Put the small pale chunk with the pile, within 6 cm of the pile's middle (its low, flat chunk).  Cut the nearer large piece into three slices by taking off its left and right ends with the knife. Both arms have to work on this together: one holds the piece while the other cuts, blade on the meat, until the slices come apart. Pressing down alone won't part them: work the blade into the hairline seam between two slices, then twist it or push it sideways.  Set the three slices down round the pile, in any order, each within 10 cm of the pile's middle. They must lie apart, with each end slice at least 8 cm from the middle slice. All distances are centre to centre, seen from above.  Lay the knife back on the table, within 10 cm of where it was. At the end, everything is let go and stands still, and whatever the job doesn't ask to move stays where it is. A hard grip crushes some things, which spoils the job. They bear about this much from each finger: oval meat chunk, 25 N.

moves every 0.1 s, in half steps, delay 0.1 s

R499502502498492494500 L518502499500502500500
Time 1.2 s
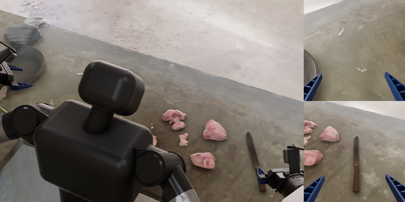C547 R602769421493558581600501507101e549744339 L372771528565559548557503418101e343744435

R499506504497484488500 L537504500500506500500
R499512513493468477495 L580510496499512498500
R501518516493456467495e534458517 L612514497499516498500e497480503
R500520521491446461493e540446522 L638516494499520498500e494476514
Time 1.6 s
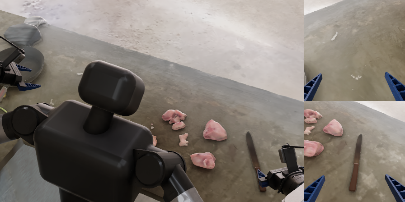C547 R602771423487561578596487525098e553742341 L384772528568558544553502415101e343744436

R498530513486444458495 L645522490496522501500
R499528517487440456493 L649520491498524501500
R500524521487440456495e537456535 L652518492499524498500
R498522523487440456493e532448532 L651518488499524498500
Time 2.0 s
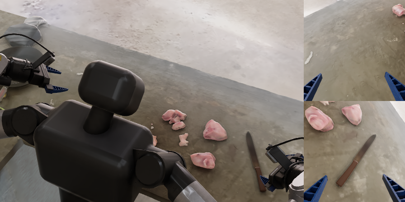C547 R601775426479571567573466559091e560735346 L409775527574558534542501409101e342741442

R497528518485440456495 L650518486500526500500
R499528517487440456493 L647522475499530504500
R500524521490438457495 L643524463500534506500
R498522523489436462493e520452534 L630524452500536508500
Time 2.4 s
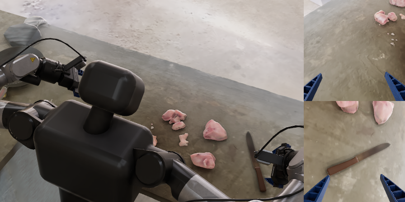C547 R602780430479583551527455585083e565727353 L440780525579558520525500403101e345734460

R498512515494464479495e510454522 L579514465500524506500
R496518507490462480500 L570512469500522506500
R499514502494472485500 L562512476502520506500
R498514513494460485495 L589514456502530508500e560564570
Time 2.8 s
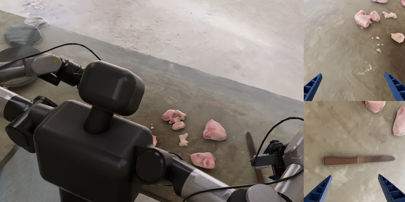C547 R602784433481590539485458590077e568720358 L459784517578562505507499400101e353728477

R500522515492438479495 L614522440501538510500
R500522521490428478493 L619524414503546512489
R500524521488430479495 L602528400506548513489
R502524520487430477493 L579532392506548513482
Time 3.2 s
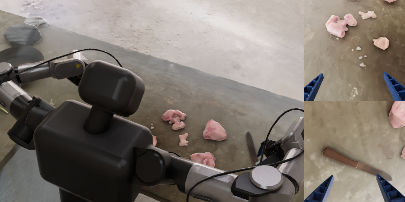C547 R601788436481594527445467577071e572714367 L479790505571569486482500402097e369742493

R501524518487428477495 L565534392506544515487
R501526516488428479493 L542524421505530511489
R501526516488430479495 L528514446504522505495e556524513
R498524513488434480493 L512508478501510504500e528518504
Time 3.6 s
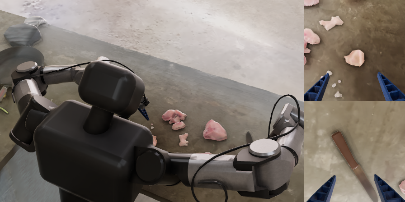C547 R602792441488599511409484539063e574706381 L492796485558576470454500411078e388749502

R498522513491438482495 L506500492
R499516511492458488500 L501498504
R498510507495474491500
R499506502498486494500e501504502
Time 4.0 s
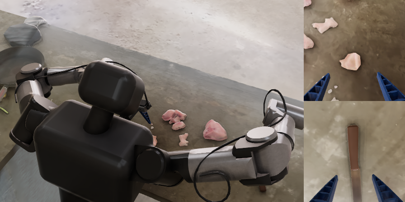C547 R602796443499600501400499497056e574703388 L493797482556577468450499413076e392751502

hold
hold
hold
hold
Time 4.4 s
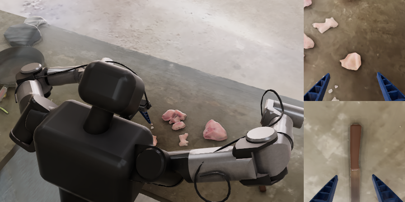C547 R602797444500600501400500493056e574703388 L493797482556577468450500413076e392751502

R500512500 L508510498
R500522500 L515522496
R498544501498500501493 L528542490
R498562501498500501493 L536558488
R499560496496502501494 L531558485500500500495
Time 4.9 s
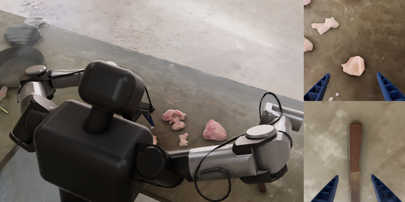C547 R602803445501600501400501493052e574704391 L498803481556577468450500413076e395754502

R500552494 L525548487500500500495
R501532498 L516530489
R499518496 L508518491
R500508500500500500460 L503508497498500499468
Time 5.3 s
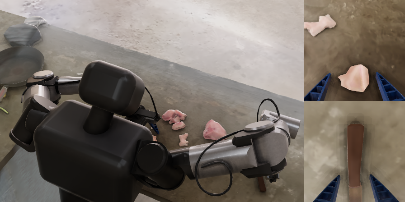C547 R602811444500600499400500494048e575705396 L502811479556577469450501413072e400759501

R500504500500500500460 L499504498498500499468
R500500500500500500465 L499502498500500500481
R500500500500500500480 L499500498500500500493
R500500500500500500480 L500500500500500500495
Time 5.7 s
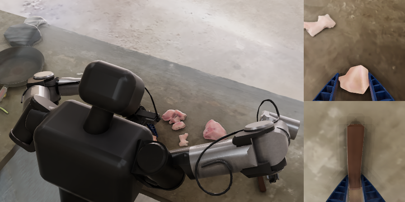C547 R602812444500600499400500494020e575705396 L502812479556576468450500413046e400760500

R500500500500500500480 L500500500500500500495
L499500498500500500495
L500500500500500500505
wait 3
R500494500 L501488502
R500486500 L501478504
R501470502 L504464513500486500500
R501458504 L506458521500472500500
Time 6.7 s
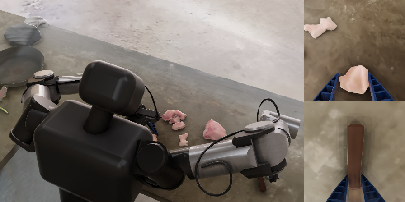C547 R601810444500600499400500494020e575705395 L503809479556576469452500412045e400758501

R502452506 L511468532502456499500
R500452506 L513478538502442499500
R500464506 L512488536502436499500
R500474506 L510494537502434499500e521534488
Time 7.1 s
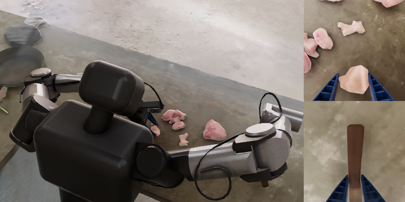C547 R601802444500600499400500494020e574703391 L505803487564577492488500401045e399757501

R501486504 L512494528500438500500e536536488
R501494504 L513492525499442498500
L511494518502460499500
L507496509500476500500
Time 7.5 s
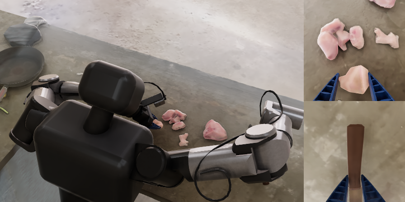C547 R601800444500600499400500494020e574703390 L507802494561577520532500405045e405763500

L503498503500490500500e511486509
Le503482510
hold
hold
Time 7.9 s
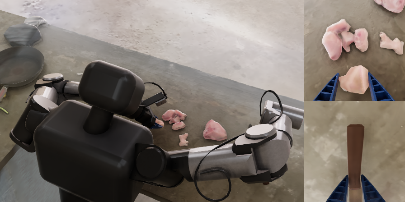C547 R601800444500600499400500494020e574703390 L508802495559577525539500408045e408762500

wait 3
L506508507500494500500
L513516511500486500500
L525530516500480500500
L533540520500476500500
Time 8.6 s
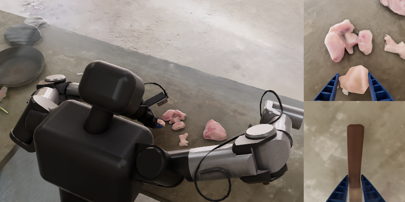C547 R601799444500600499400500494020e574703390 L510804497557577529545500411045e411763499

L528536519500482500500
L522530512500492500500
L513518509
L507512502e506520486
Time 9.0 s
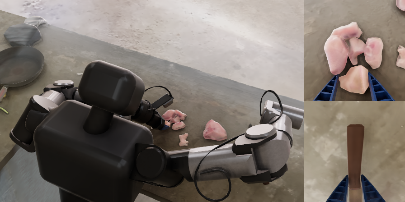C547 R601799444500600499400500494020e574703390 L514810500554576535554500416045e417767497

L504504501500500500514e505516488
L502502499498498501512
L501500502500498500507
hold
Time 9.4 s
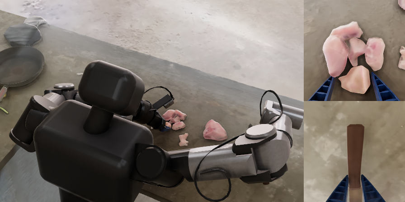C547 R601799444500600499400500494020e574703390 L515811501554577535555500416056e417769495

hold
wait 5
R496498501501506504490 L495490495
R490494503505512509490 L489480491
R481488506509526516490 L486460481499504498500
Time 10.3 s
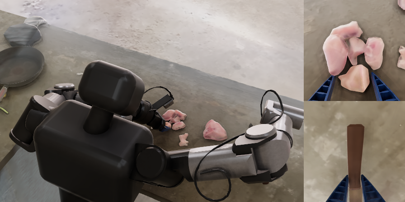C547 R601799445498600500400498496020e574703390 L514810500554577535555500416056e417769495

R474482505510540522490 L485444475501506498500
R471476508512546528490 L515438456503516495500
R467474509515550529490 L543442440504526491500
R467474509515552529490 L567456414502536487506
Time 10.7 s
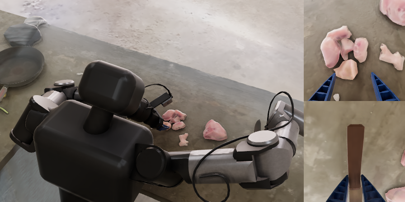C547 R595795446483598511405481524020e574705385 L515800493558575531548499412056e419767497

R463472510515550531490 L580468400504542486506
R464472512516550529490 L575482385504546486513
R463472510516550529490 L565488379504546486510
R466474512516544527490 L557492386502542487513
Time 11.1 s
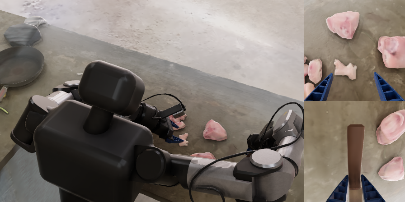C547 R589790448471591530427458554020e573710373 L530795472572568513520498402068e428766495

R470474511513542525490 L553492393502538487508
R477480509510530520490 L537496427504526491507e529484498
R485488504508518512490 L524498452503518495500e522478504
R492496502504508505490 L512498482501508498500
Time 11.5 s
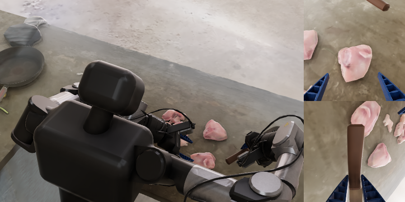C547 R584785449467583545450444566020e571716363 L539793453578562497496499400079e434766493

R496500499 L503498495
L500500500
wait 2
L508510500500502500500
L515520502
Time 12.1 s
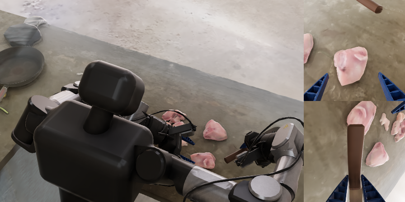C547 R583785449467582547452443567020e570717362 L540794451579561495494500400080e435765493

L530540502502504499500
L540554501
L535554500501502502500
L529544498
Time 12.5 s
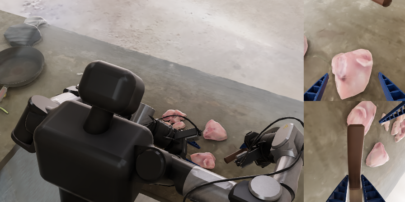C547 R583785449467582547452443567020e570717362 L546802452579561494492500400080e437767491

L518528499
L510516497e507490504
L504506499500502500466e504486507
L501500502502502499466
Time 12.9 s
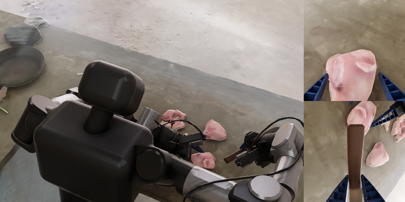C547 R583785449467582547452443567020e570717362 L550807451579561493491500400074e439768489

L499502502500500500479
L501502502500500500482
L501502502500500500482
L498502501500500500483
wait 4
R491492507500504508490 L499496502
R484482511501508518490 L497490503
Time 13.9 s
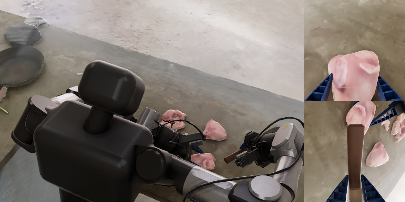C547 R583785450466581547454442567020e570717362 L550807452579561493491500400064e439767490

R469464521500514535490 L491480505
R457450531500520550490 L487468506500504500490
R448438538500522558490 L476464511500512500490e481460535
R444436537497524563490 L464468519502518501490e466454543
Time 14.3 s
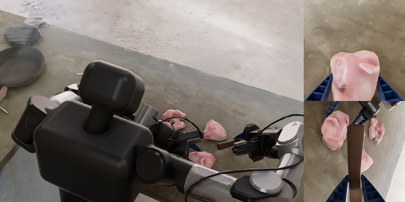C547 R575776455449568553481431570020e571716365 L546804452578562491488499401064e437764493

R443434539498526565490 L448480527503524503490
R443434539500526565490 L439486528501530504490
R441434540500526565490 L435490535501532504490
R438434538500524566490 L435490533501534504490
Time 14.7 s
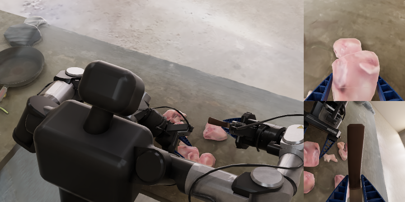C547 R563761464435540564529435570020e572716366 L535802457572565476469500405064e426754502

R438436537500522565490 L433494536502532506490
R440440536495522564490 L434498538502528506490e446484509
R443456533484512561490 L441506534501520504490e448510500
R446474530475500559490 L448514527499512502490
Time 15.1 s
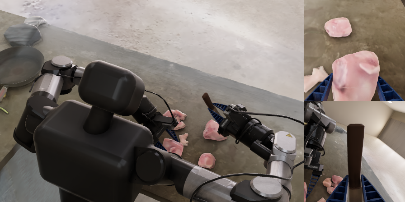C547 R551748472435510575566460563020e571718363 L520802464562569462448500415064e415746506

R451496531465488552490 L464520519498506501490
R452510528458478549490 L479522514
R456516527456474548490 L493514506
R458524527453474547490 L501506502
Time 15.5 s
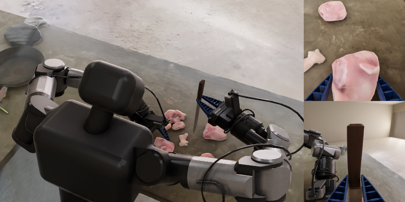C547 R542745477428500569569500572020e574710375 L513806467559569459444498417064e408749505

R460532520460478536490 L504500499
R463532515469482530490 L504498499
R469528509482490518490 L504498499
R474528505491496507490e506522513 L504498499
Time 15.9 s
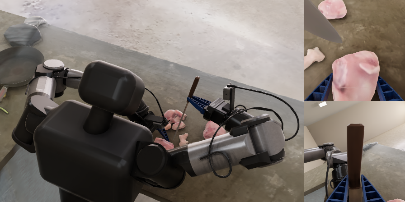C547 R533750482418495557551540577020e574704400 L512807467559569459444498417064e408749505

R484520501e507520494 L504498499
R489510499 L504498499
R494506500
hold
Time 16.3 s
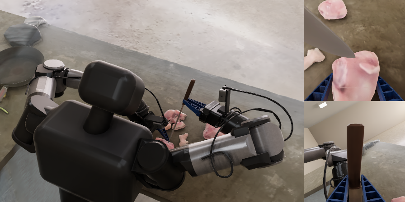C547 R530753482418494556549543576020e575707402 L513807467559569459444498417064e408750505

hold
hold
R506504498503500503490
R513506496505502505490
R520512496504502505490
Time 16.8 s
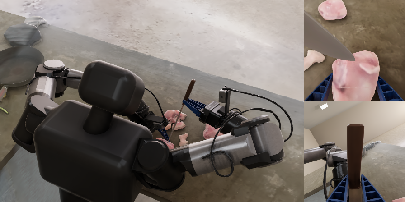C547 R530753482418492556549542577020e575708403 L513807467559569459444498417064e408750505

R516508498502502506490
R505514496e507524490
R498516494e508524485
R498518492
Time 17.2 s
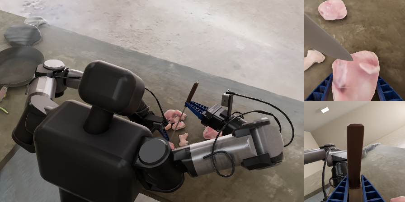C547 R532756481419489557548543577020e576711403 L513807467559569459444498417064e408750505

R494520493
R492518494
R492518494
R492518494e504520493
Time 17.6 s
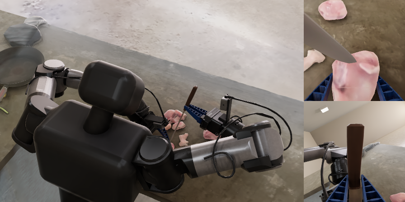C547 R531759480419489557548542577020e576713403 L513807467559569459444498417064e408750505

R492518494e505522490
R493520491
R493522490
R493518491
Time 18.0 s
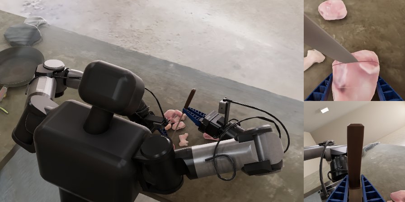C547 R530762479419489558549542577020e577716402 L513807467559569459444498417064e408750505

R496508495
hold
hold
hold
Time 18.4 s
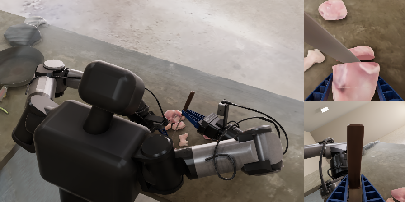C547 R529764479419489557548543576020e577717402 L513807467560569459444498417064e408750505

R505486503
R510470507
R514450521
R513442530
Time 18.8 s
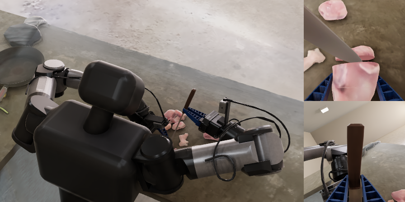C547 R530761479419489557548544576020e577716401 L513807467560569459444498417064e408750505

R494460531
R477486527e501506504
R472500518e501512504
R480504510
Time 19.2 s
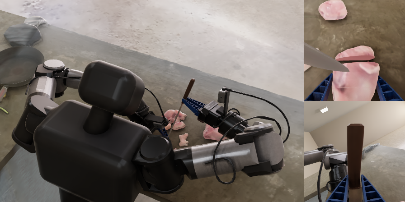C547 R529754485419489557548543576020e577714400 L513807467560569459444498417064e408750505

R490504503
hold
hold
hold
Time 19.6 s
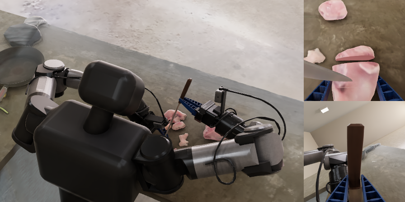C547 R527755486419489557548543577020e577714401 L513807467560569459444498417064e408750505

hold
R497500505
R494502508
R490510503
R491516496
R492520494
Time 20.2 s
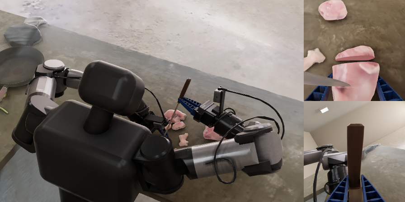C547 R526756487419489557548542577020e577715402 L513807467560569459444498417064e408750505

R494520493
R494518493
R492518494
R491520492
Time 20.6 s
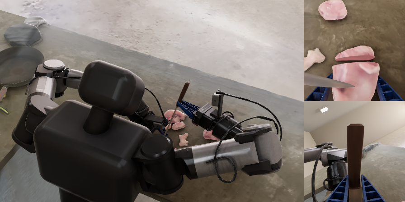C547 R525760485419489557549542577020e577717403 L513807467559569459444498417064e408750505

R491520492e503520497
R491522492e503520497
R493522491
R493520491
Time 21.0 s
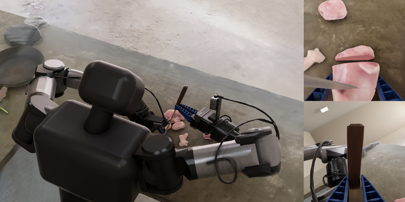C547 R523763484419489557549542576020e577719402 L513807467559569459444498417064e408750505

R495512495
R498504499
hold
hold
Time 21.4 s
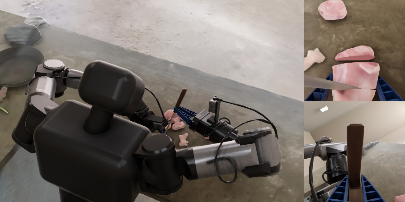C547 R523765484419489557548543576020e577720402 L513807467559569459444498417064e408750505

R500500500498504501490
R500500500498510499490
R501500498495518495490
R501498498491526492490
R501496498490528493490
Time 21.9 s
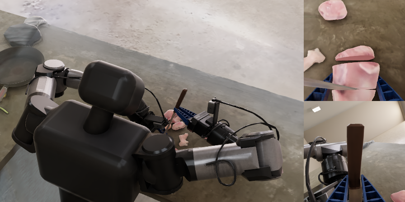C547 R523766484425493565557543570020e578718397 L513807467559569459444498417064e408750505

R499494496490528493490
R499496496491528492490
R499494496492528494490
R499496498493528496490
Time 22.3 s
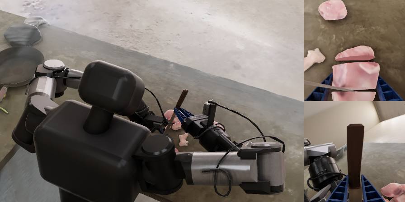C547 R523766484440503580573544553020e577714385 L513807467559569459444498417064e408750505

R499498496493526498490
R496500495492524502490
R496500493494524502490
R496500493494520502490
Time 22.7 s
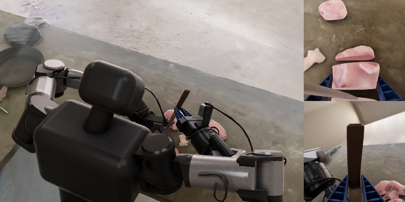C547 R524766484455507589581544538020e575713379 L513807467560569459444498417064e408750505

R496502495495516504490
R500490500499502502490
R499478504501490504490
R517452516508478500490
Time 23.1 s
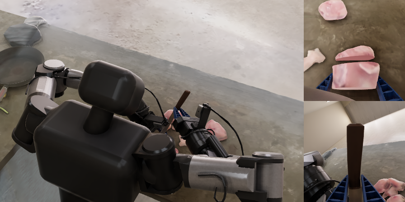C547 R524764483462508592583547530020e575712377 L513807467560569459444498417064e408750505

R523436523513466501490
R535438521517454501490
R535446515518444503490
R530470510513452502490
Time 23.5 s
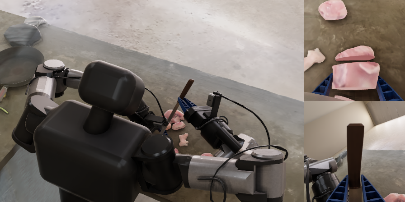C547 R527753486439499579569547554020e575711379 L513807467560569459444498417064e408750505

R524486510510468499490
R507494504504484501490
R503500503
hold
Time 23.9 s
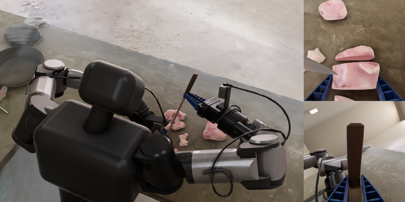C547 R531750487424494565556544570020e577713390 L513807467560569459444498417064e408750505

hold
R505498495506502492490
R511496488513506486490
R529490477527510469490
R541488468535514457490
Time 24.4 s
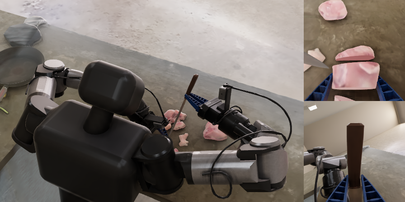C547 R533750485425495566561534571020e576712386 L513807467560569459444498417064e408750505

R554482462544518450490 L502494501
R554480457549518444490 L503488503
R558492454544512442490 L509472508
R558504454537506441490 L512460511
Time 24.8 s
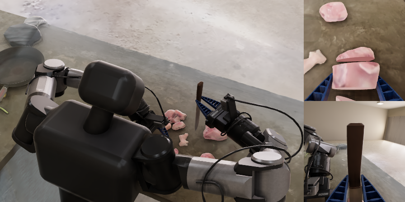C547 R543747477432500573572484567020e573710373 L513805468559569458444498417064e409749506

R563528457526494437490 L519456522500494500490
R565548457512484434490 L521458529500488500490
R570558461507480429490 L523472550502472499490
R568566462502476427490 L525484566502460499490
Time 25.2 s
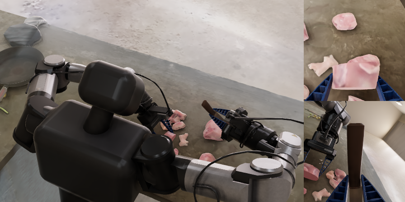C547 R555755467431521569549444567020e571709369 L517797472562569463451498413064e410745507

R566568462500474427490 L526498576502452499490e492502500
R566568462500474427490 L527504582502448499490e497514497
R566568462500474427490 L527508580501446498490
R568566462502476429490 L528508577501446498490
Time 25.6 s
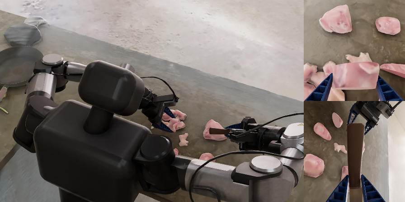C547 R569771458440558555500431572020e571709369 L523797489572569489486499401064e410744507

R562562463502470433490 L528510575500446500490
R559560465498466436490 L529508579500444500490
R554550476497456445490 L529508581502444499490
R549542482491446453490 L529508579502444499490e562550476
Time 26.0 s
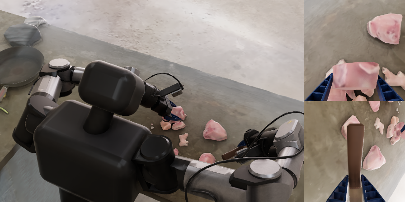C547 R582785450463582543451443566020e571708368 L529798507570569520527499404064e416750505

R547538489486440458490 L527508571500448500490e564554469
R544534494485436461490 L524508564498452499490
R544534494483436463490 L517506545498468499490
R542534494483436463490 L512502528500480500490e533526476
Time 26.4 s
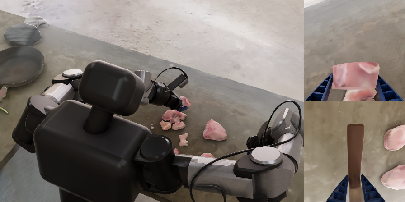C547 R591792446475594522416467543020e574709377 L533800520560568542558500418064e427757500

R540532495484440465490 L506500515500490500490e519530478
R534528496485444469490 L502506499
R522520498490462478490 L497504503
R515514500494476487490
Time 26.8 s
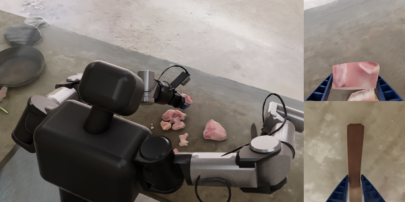C547 R600799444496600502400496501020e576709386 L535800524556568546564499423064e432761497

R506506500498488494490 Le502512493
Le502512493
hold
hold
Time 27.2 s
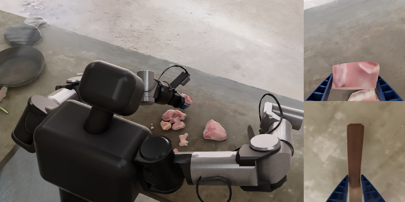C547 R601801444500600500400500493020e576709387 L535800524556568546564499423064e432762496

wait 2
R502516499 L501516502
R502532501 L501532504
R501550498 L501552504502500501490
R501558498 L502558506e497538476
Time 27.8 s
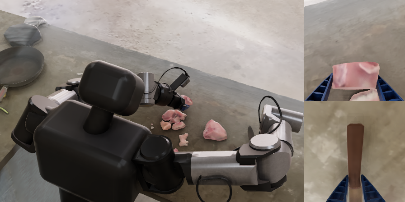C547 R602803445500600501400500494020e576710388 L535803525556568547565499424064e431763496

R499542496 L500546500e498532480
R497524497 L499526498
R498510501498500501520 L501508498499500498516
R499506498498500501520 L501504498499500498516
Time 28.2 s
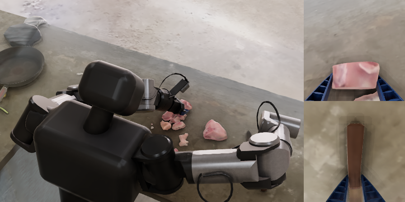C547 R602811445500600500400500493021e577712390 L535811526556568548565501424065e431768493

R499502498500500500517 L501500498500500500512
hold
hold
hold
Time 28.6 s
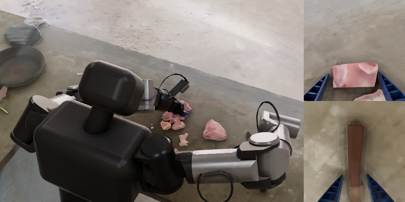C547 R602812445500600500400500493039e577712390 L534812526556568548565500424078e431768492

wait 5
R500488500 L497486497
R500478500 L494472493
R495454505 L486446487500504500500
R490440507500502500500 L476428482498508501500
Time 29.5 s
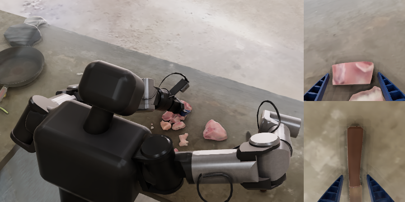C547 R602809444500600499400500494039e576711389 L534808524556568547564501423078e430767494

R470442511500508500500 L465434464499526504500
R451452512501512502500 L454450449500542508500
R431468513501516504507 L441474434501556512500
R421478514501520502507 L434490423499566513500
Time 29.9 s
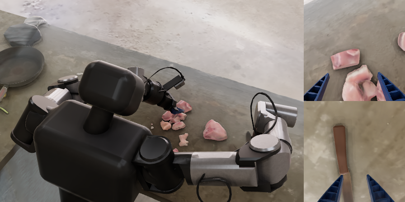C547 R594799445499600498400499502040e575708386 L526797514562572532544503410078e422762499

R414484512499518502507 L431496420498568513500
R414486512499518502500 L432494422498568515500
R416486512499518502505 L436494421500568515505
R414486512499518502500 L436492421499568513505
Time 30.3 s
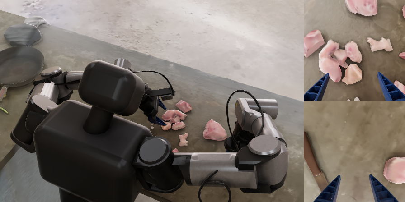C547 R577797446496600497402497519048e575707385 L513796496562579499492504400079e409755503

R420486512499516502505 L439492426499564513500
R426488509497514505500 L443492431499560513500e498458513
R448490507499510502500 L460494453499542511500e501458512
R466492506500506500500 L474498474500526508500
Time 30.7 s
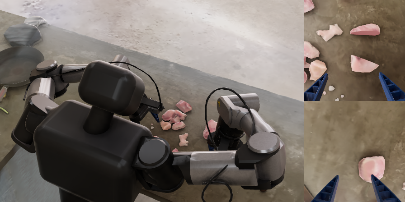C547 R563795448494600496405495531053e575706387 L502795481549583474451501413082e406750505

R483496505 L487500489501512504500
R495498504 Le497490503
R499498504
R499498504
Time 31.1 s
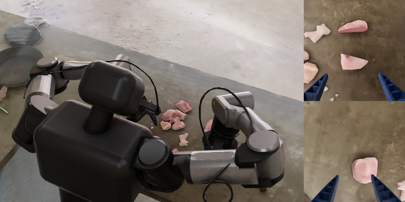C547 R559794448494600496406495534053e575706388 L498795477543585469442500419082e407746506

R499498502
R501498502
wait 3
L502502501499508498500
L505504503499518498500
L512514499500530500500
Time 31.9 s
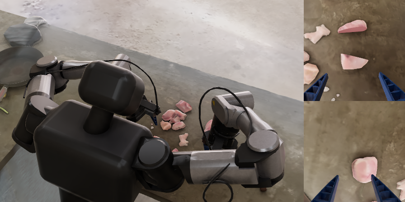C547 R559794448494600496406495534053e575706388 L498794477543585468440500420082e407746506

L517522495500538500500e547486503
L523538485499530502500e546488501
L526550482501516502500
L521548473500508500500
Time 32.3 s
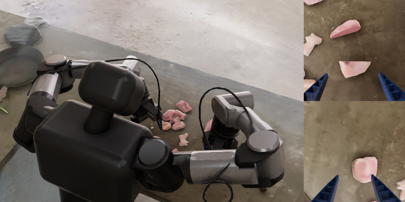C547 R559794448494600496406495534053e575706388 L502800476534585459423501437082e414745506

L517544479
L509530487
L504518493e509492502
L503508497499500502460e505486503
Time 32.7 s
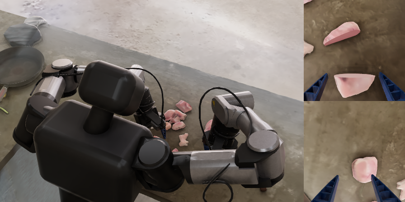C547 R559794448494600496406495534053e575706388 L505807472534584458421501439082e418748505

L499502502501500502460
L501500502500500500472
L500502500500500500484
L500502500500500500485
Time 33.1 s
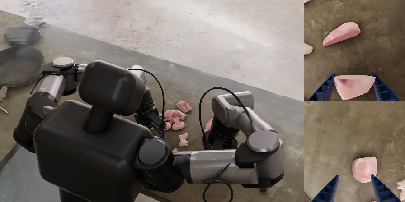C547 R559794448494600496406495534053e575706388 L505808472533584458421500439057e419747506

L500502500500500500485
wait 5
L501490504
L500480508
L504464530500494500490
L509456552502488499490
R488500503 L513460582502482499490
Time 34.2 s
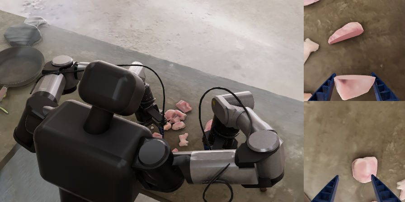C547 R559794448494600496406495534053e575706388 L505805474533584458422500438056e419745506

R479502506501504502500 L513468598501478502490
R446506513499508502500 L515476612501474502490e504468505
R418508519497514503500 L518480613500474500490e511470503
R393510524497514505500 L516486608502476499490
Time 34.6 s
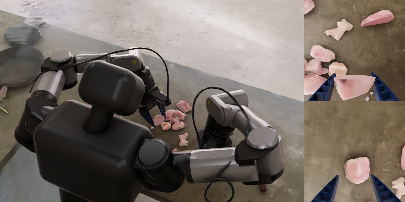C547 R552795451493600496409495540053e575705392 L509798496540585465434500425056e419740507

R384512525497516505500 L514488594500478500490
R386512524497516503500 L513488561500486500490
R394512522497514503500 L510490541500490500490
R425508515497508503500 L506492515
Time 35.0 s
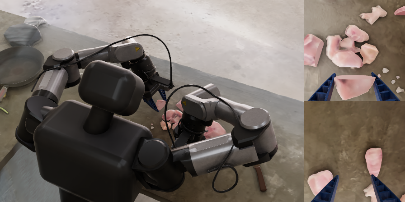C547 R529797456489599496416493553053e573704407 L511797513544585471445500417056e423737507

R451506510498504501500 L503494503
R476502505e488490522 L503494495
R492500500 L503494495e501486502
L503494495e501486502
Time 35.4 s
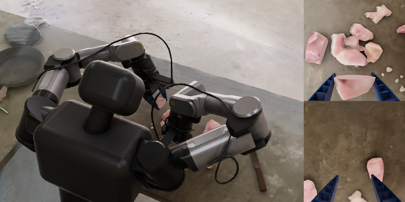C547 R521798458488599496417493556053e570702416 L511797515544585472446500416056e423737507

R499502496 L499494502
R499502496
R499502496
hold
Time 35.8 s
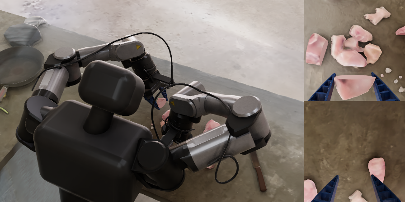C547 R521798458489599496417493556053e570702416 L511796515544585472446500416056e423735507

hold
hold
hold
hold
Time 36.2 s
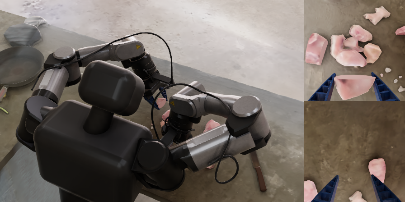C547 R521798458489599496417493556053e570702416 L511796515544585471446500416056e423735507

R490502509 L502516501
R482504518 L501532504
R469512536500498500500 L501554502
R457520548 L501562502498500501490
R462536542 L500546500
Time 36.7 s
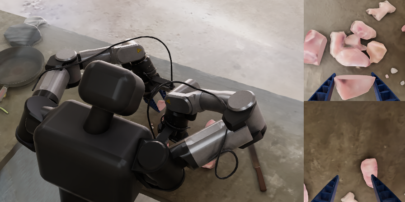C547 R516800463488599495417493556053e567703423 L512803515545585472445501416056e424738507

R473548531500498500500 L498526501
R487552512 L500512500
R497548505 L499508498
R502532499 L499504498
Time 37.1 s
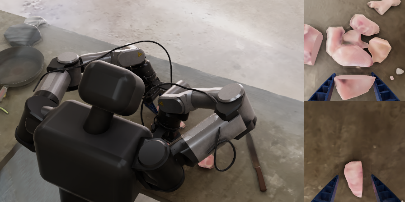C547 R511808468488599495416493554053e563707432 L512807516544585471445500416056e425741506

R502518499 L499504498
R501506502500500500460 L499504498500500500518
R501502504500500500460 L499504498500500500518
R501502502500500500468 L500502500500500500513
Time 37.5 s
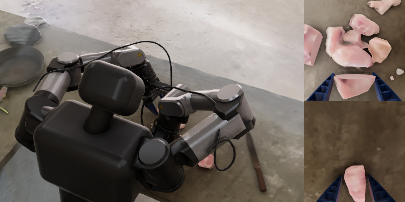C547 R511812467488599494416493555041e562709434 L512808515545585471445500416060e425741506

R501500502502500499482
R501500502502500499483
R501500502500500500483
R502500501500500500484
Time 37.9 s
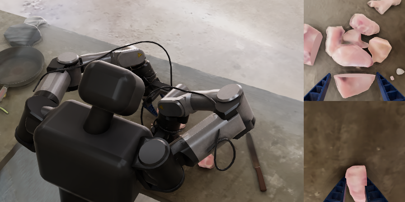C547 R511812467488599495416493554026e562709434 L512808516544585471445500416073e425741506

hold
hold
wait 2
R505490505 L495488504
R506480507 L490476507
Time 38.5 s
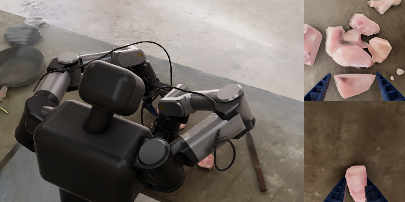C547 R511812468488599494416493554025e563709433 L512808515544585471445500416073e424740506

R522464527502498501490 L472446518
R537456543502496501490 L460424526
R560464566502496499490 L450410537
R571474580502492499490 L445408539
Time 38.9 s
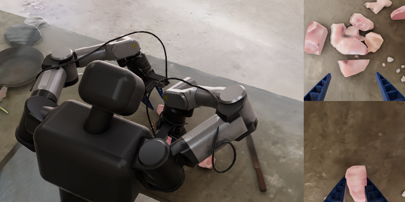C547 R518806473488599494414493551025e564708431 L505797519544585471445500416073e420736507

R579488588500494500490 L455428532
R581498587500494500490 L469450523
R575502580501494502490 L484476511e492468500
R569502574501494502490 L495488505e496470499
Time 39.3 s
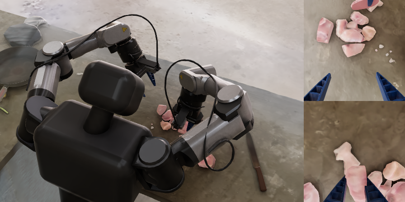C547 R535804490490599494411493545025e562711435 L498785524545585471445500417073e415729508

R546502553 L497498503
R527500536500500500490
R507500517
R498498507
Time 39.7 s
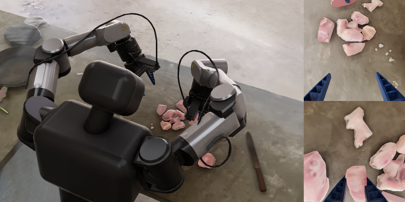C547 R544804499490599494410494543025e559716440 L497784525544585471445500416073e415726508

R494498502
R494498502
R494498502
R494498502
hold
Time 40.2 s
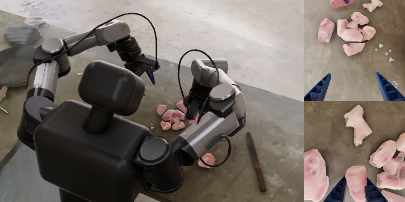C547 R544804500490599494410494543025e558716441 L497784525544585471445500416073e414726508

hold
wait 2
R500510500
R502522501
R504534501
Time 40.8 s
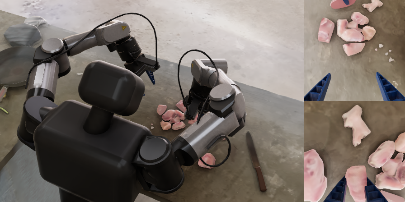C547 R543805500489599494410493543025e558716441 L497784525544585471445500416073e414726508

R506540498
R503530497
R503518497
R502508501500498500518
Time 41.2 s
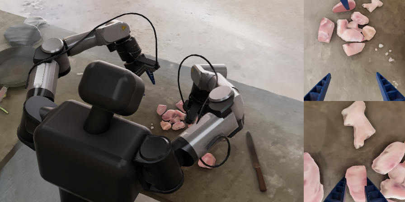C547 R544811500489599494410493543025e558720442 L497784525544585471445500416073e414726508

R502504499500498500518
R502502499500500500514
hold
hold
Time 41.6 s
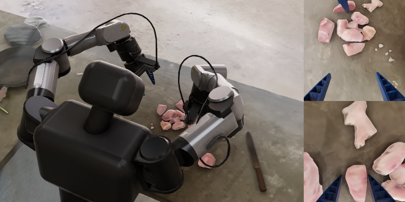C547 R544812500489599493409493542042e558720442 L497784525544585471445500416073e414726508

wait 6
R502490499
R500478500
R501452498
R500434494
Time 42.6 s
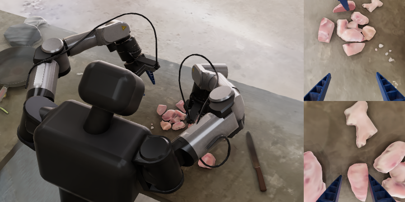C547 R545809500489599493410493542042e559718441 L497784525544585471445500416073e414726508

R511422474
R520418455
R530428437
R532438429e529442425
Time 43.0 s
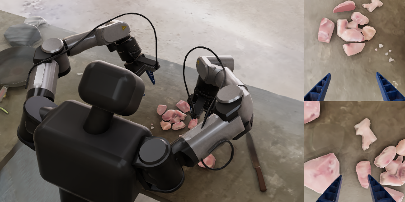C547 R548794493489599493410493542042e563710433 L497784525544585471445500416073e414726508

R523458443e516452441
R519472463
R506486484
R502494493
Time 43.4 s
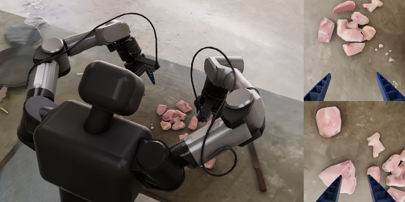C547 R552787483489599494410493542042e567703423 L497784525544585471445500416073e414726508

hold
hold
hold
hold
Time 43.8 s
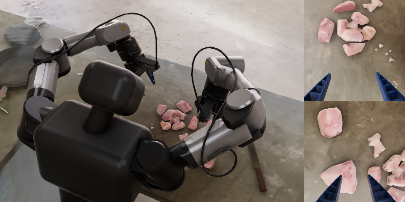C547 R553787483489599494410493542042e567703423 L497784525544585471445500416073e414726508

hold
hold
hold
hold
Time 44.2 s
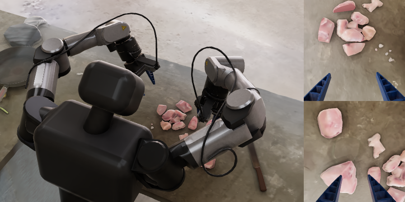C547 R552787483489599494410493542042e567702422 L497784525544585471445500416073e414726508

hold
hold
hold
hold
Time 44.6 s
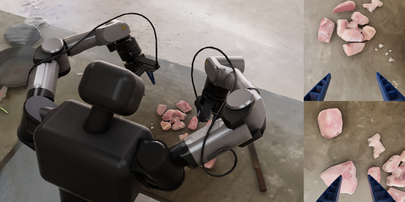C547 R552786482489599494410493542042e567702422 L497784525544585471445500416073e414726508

done
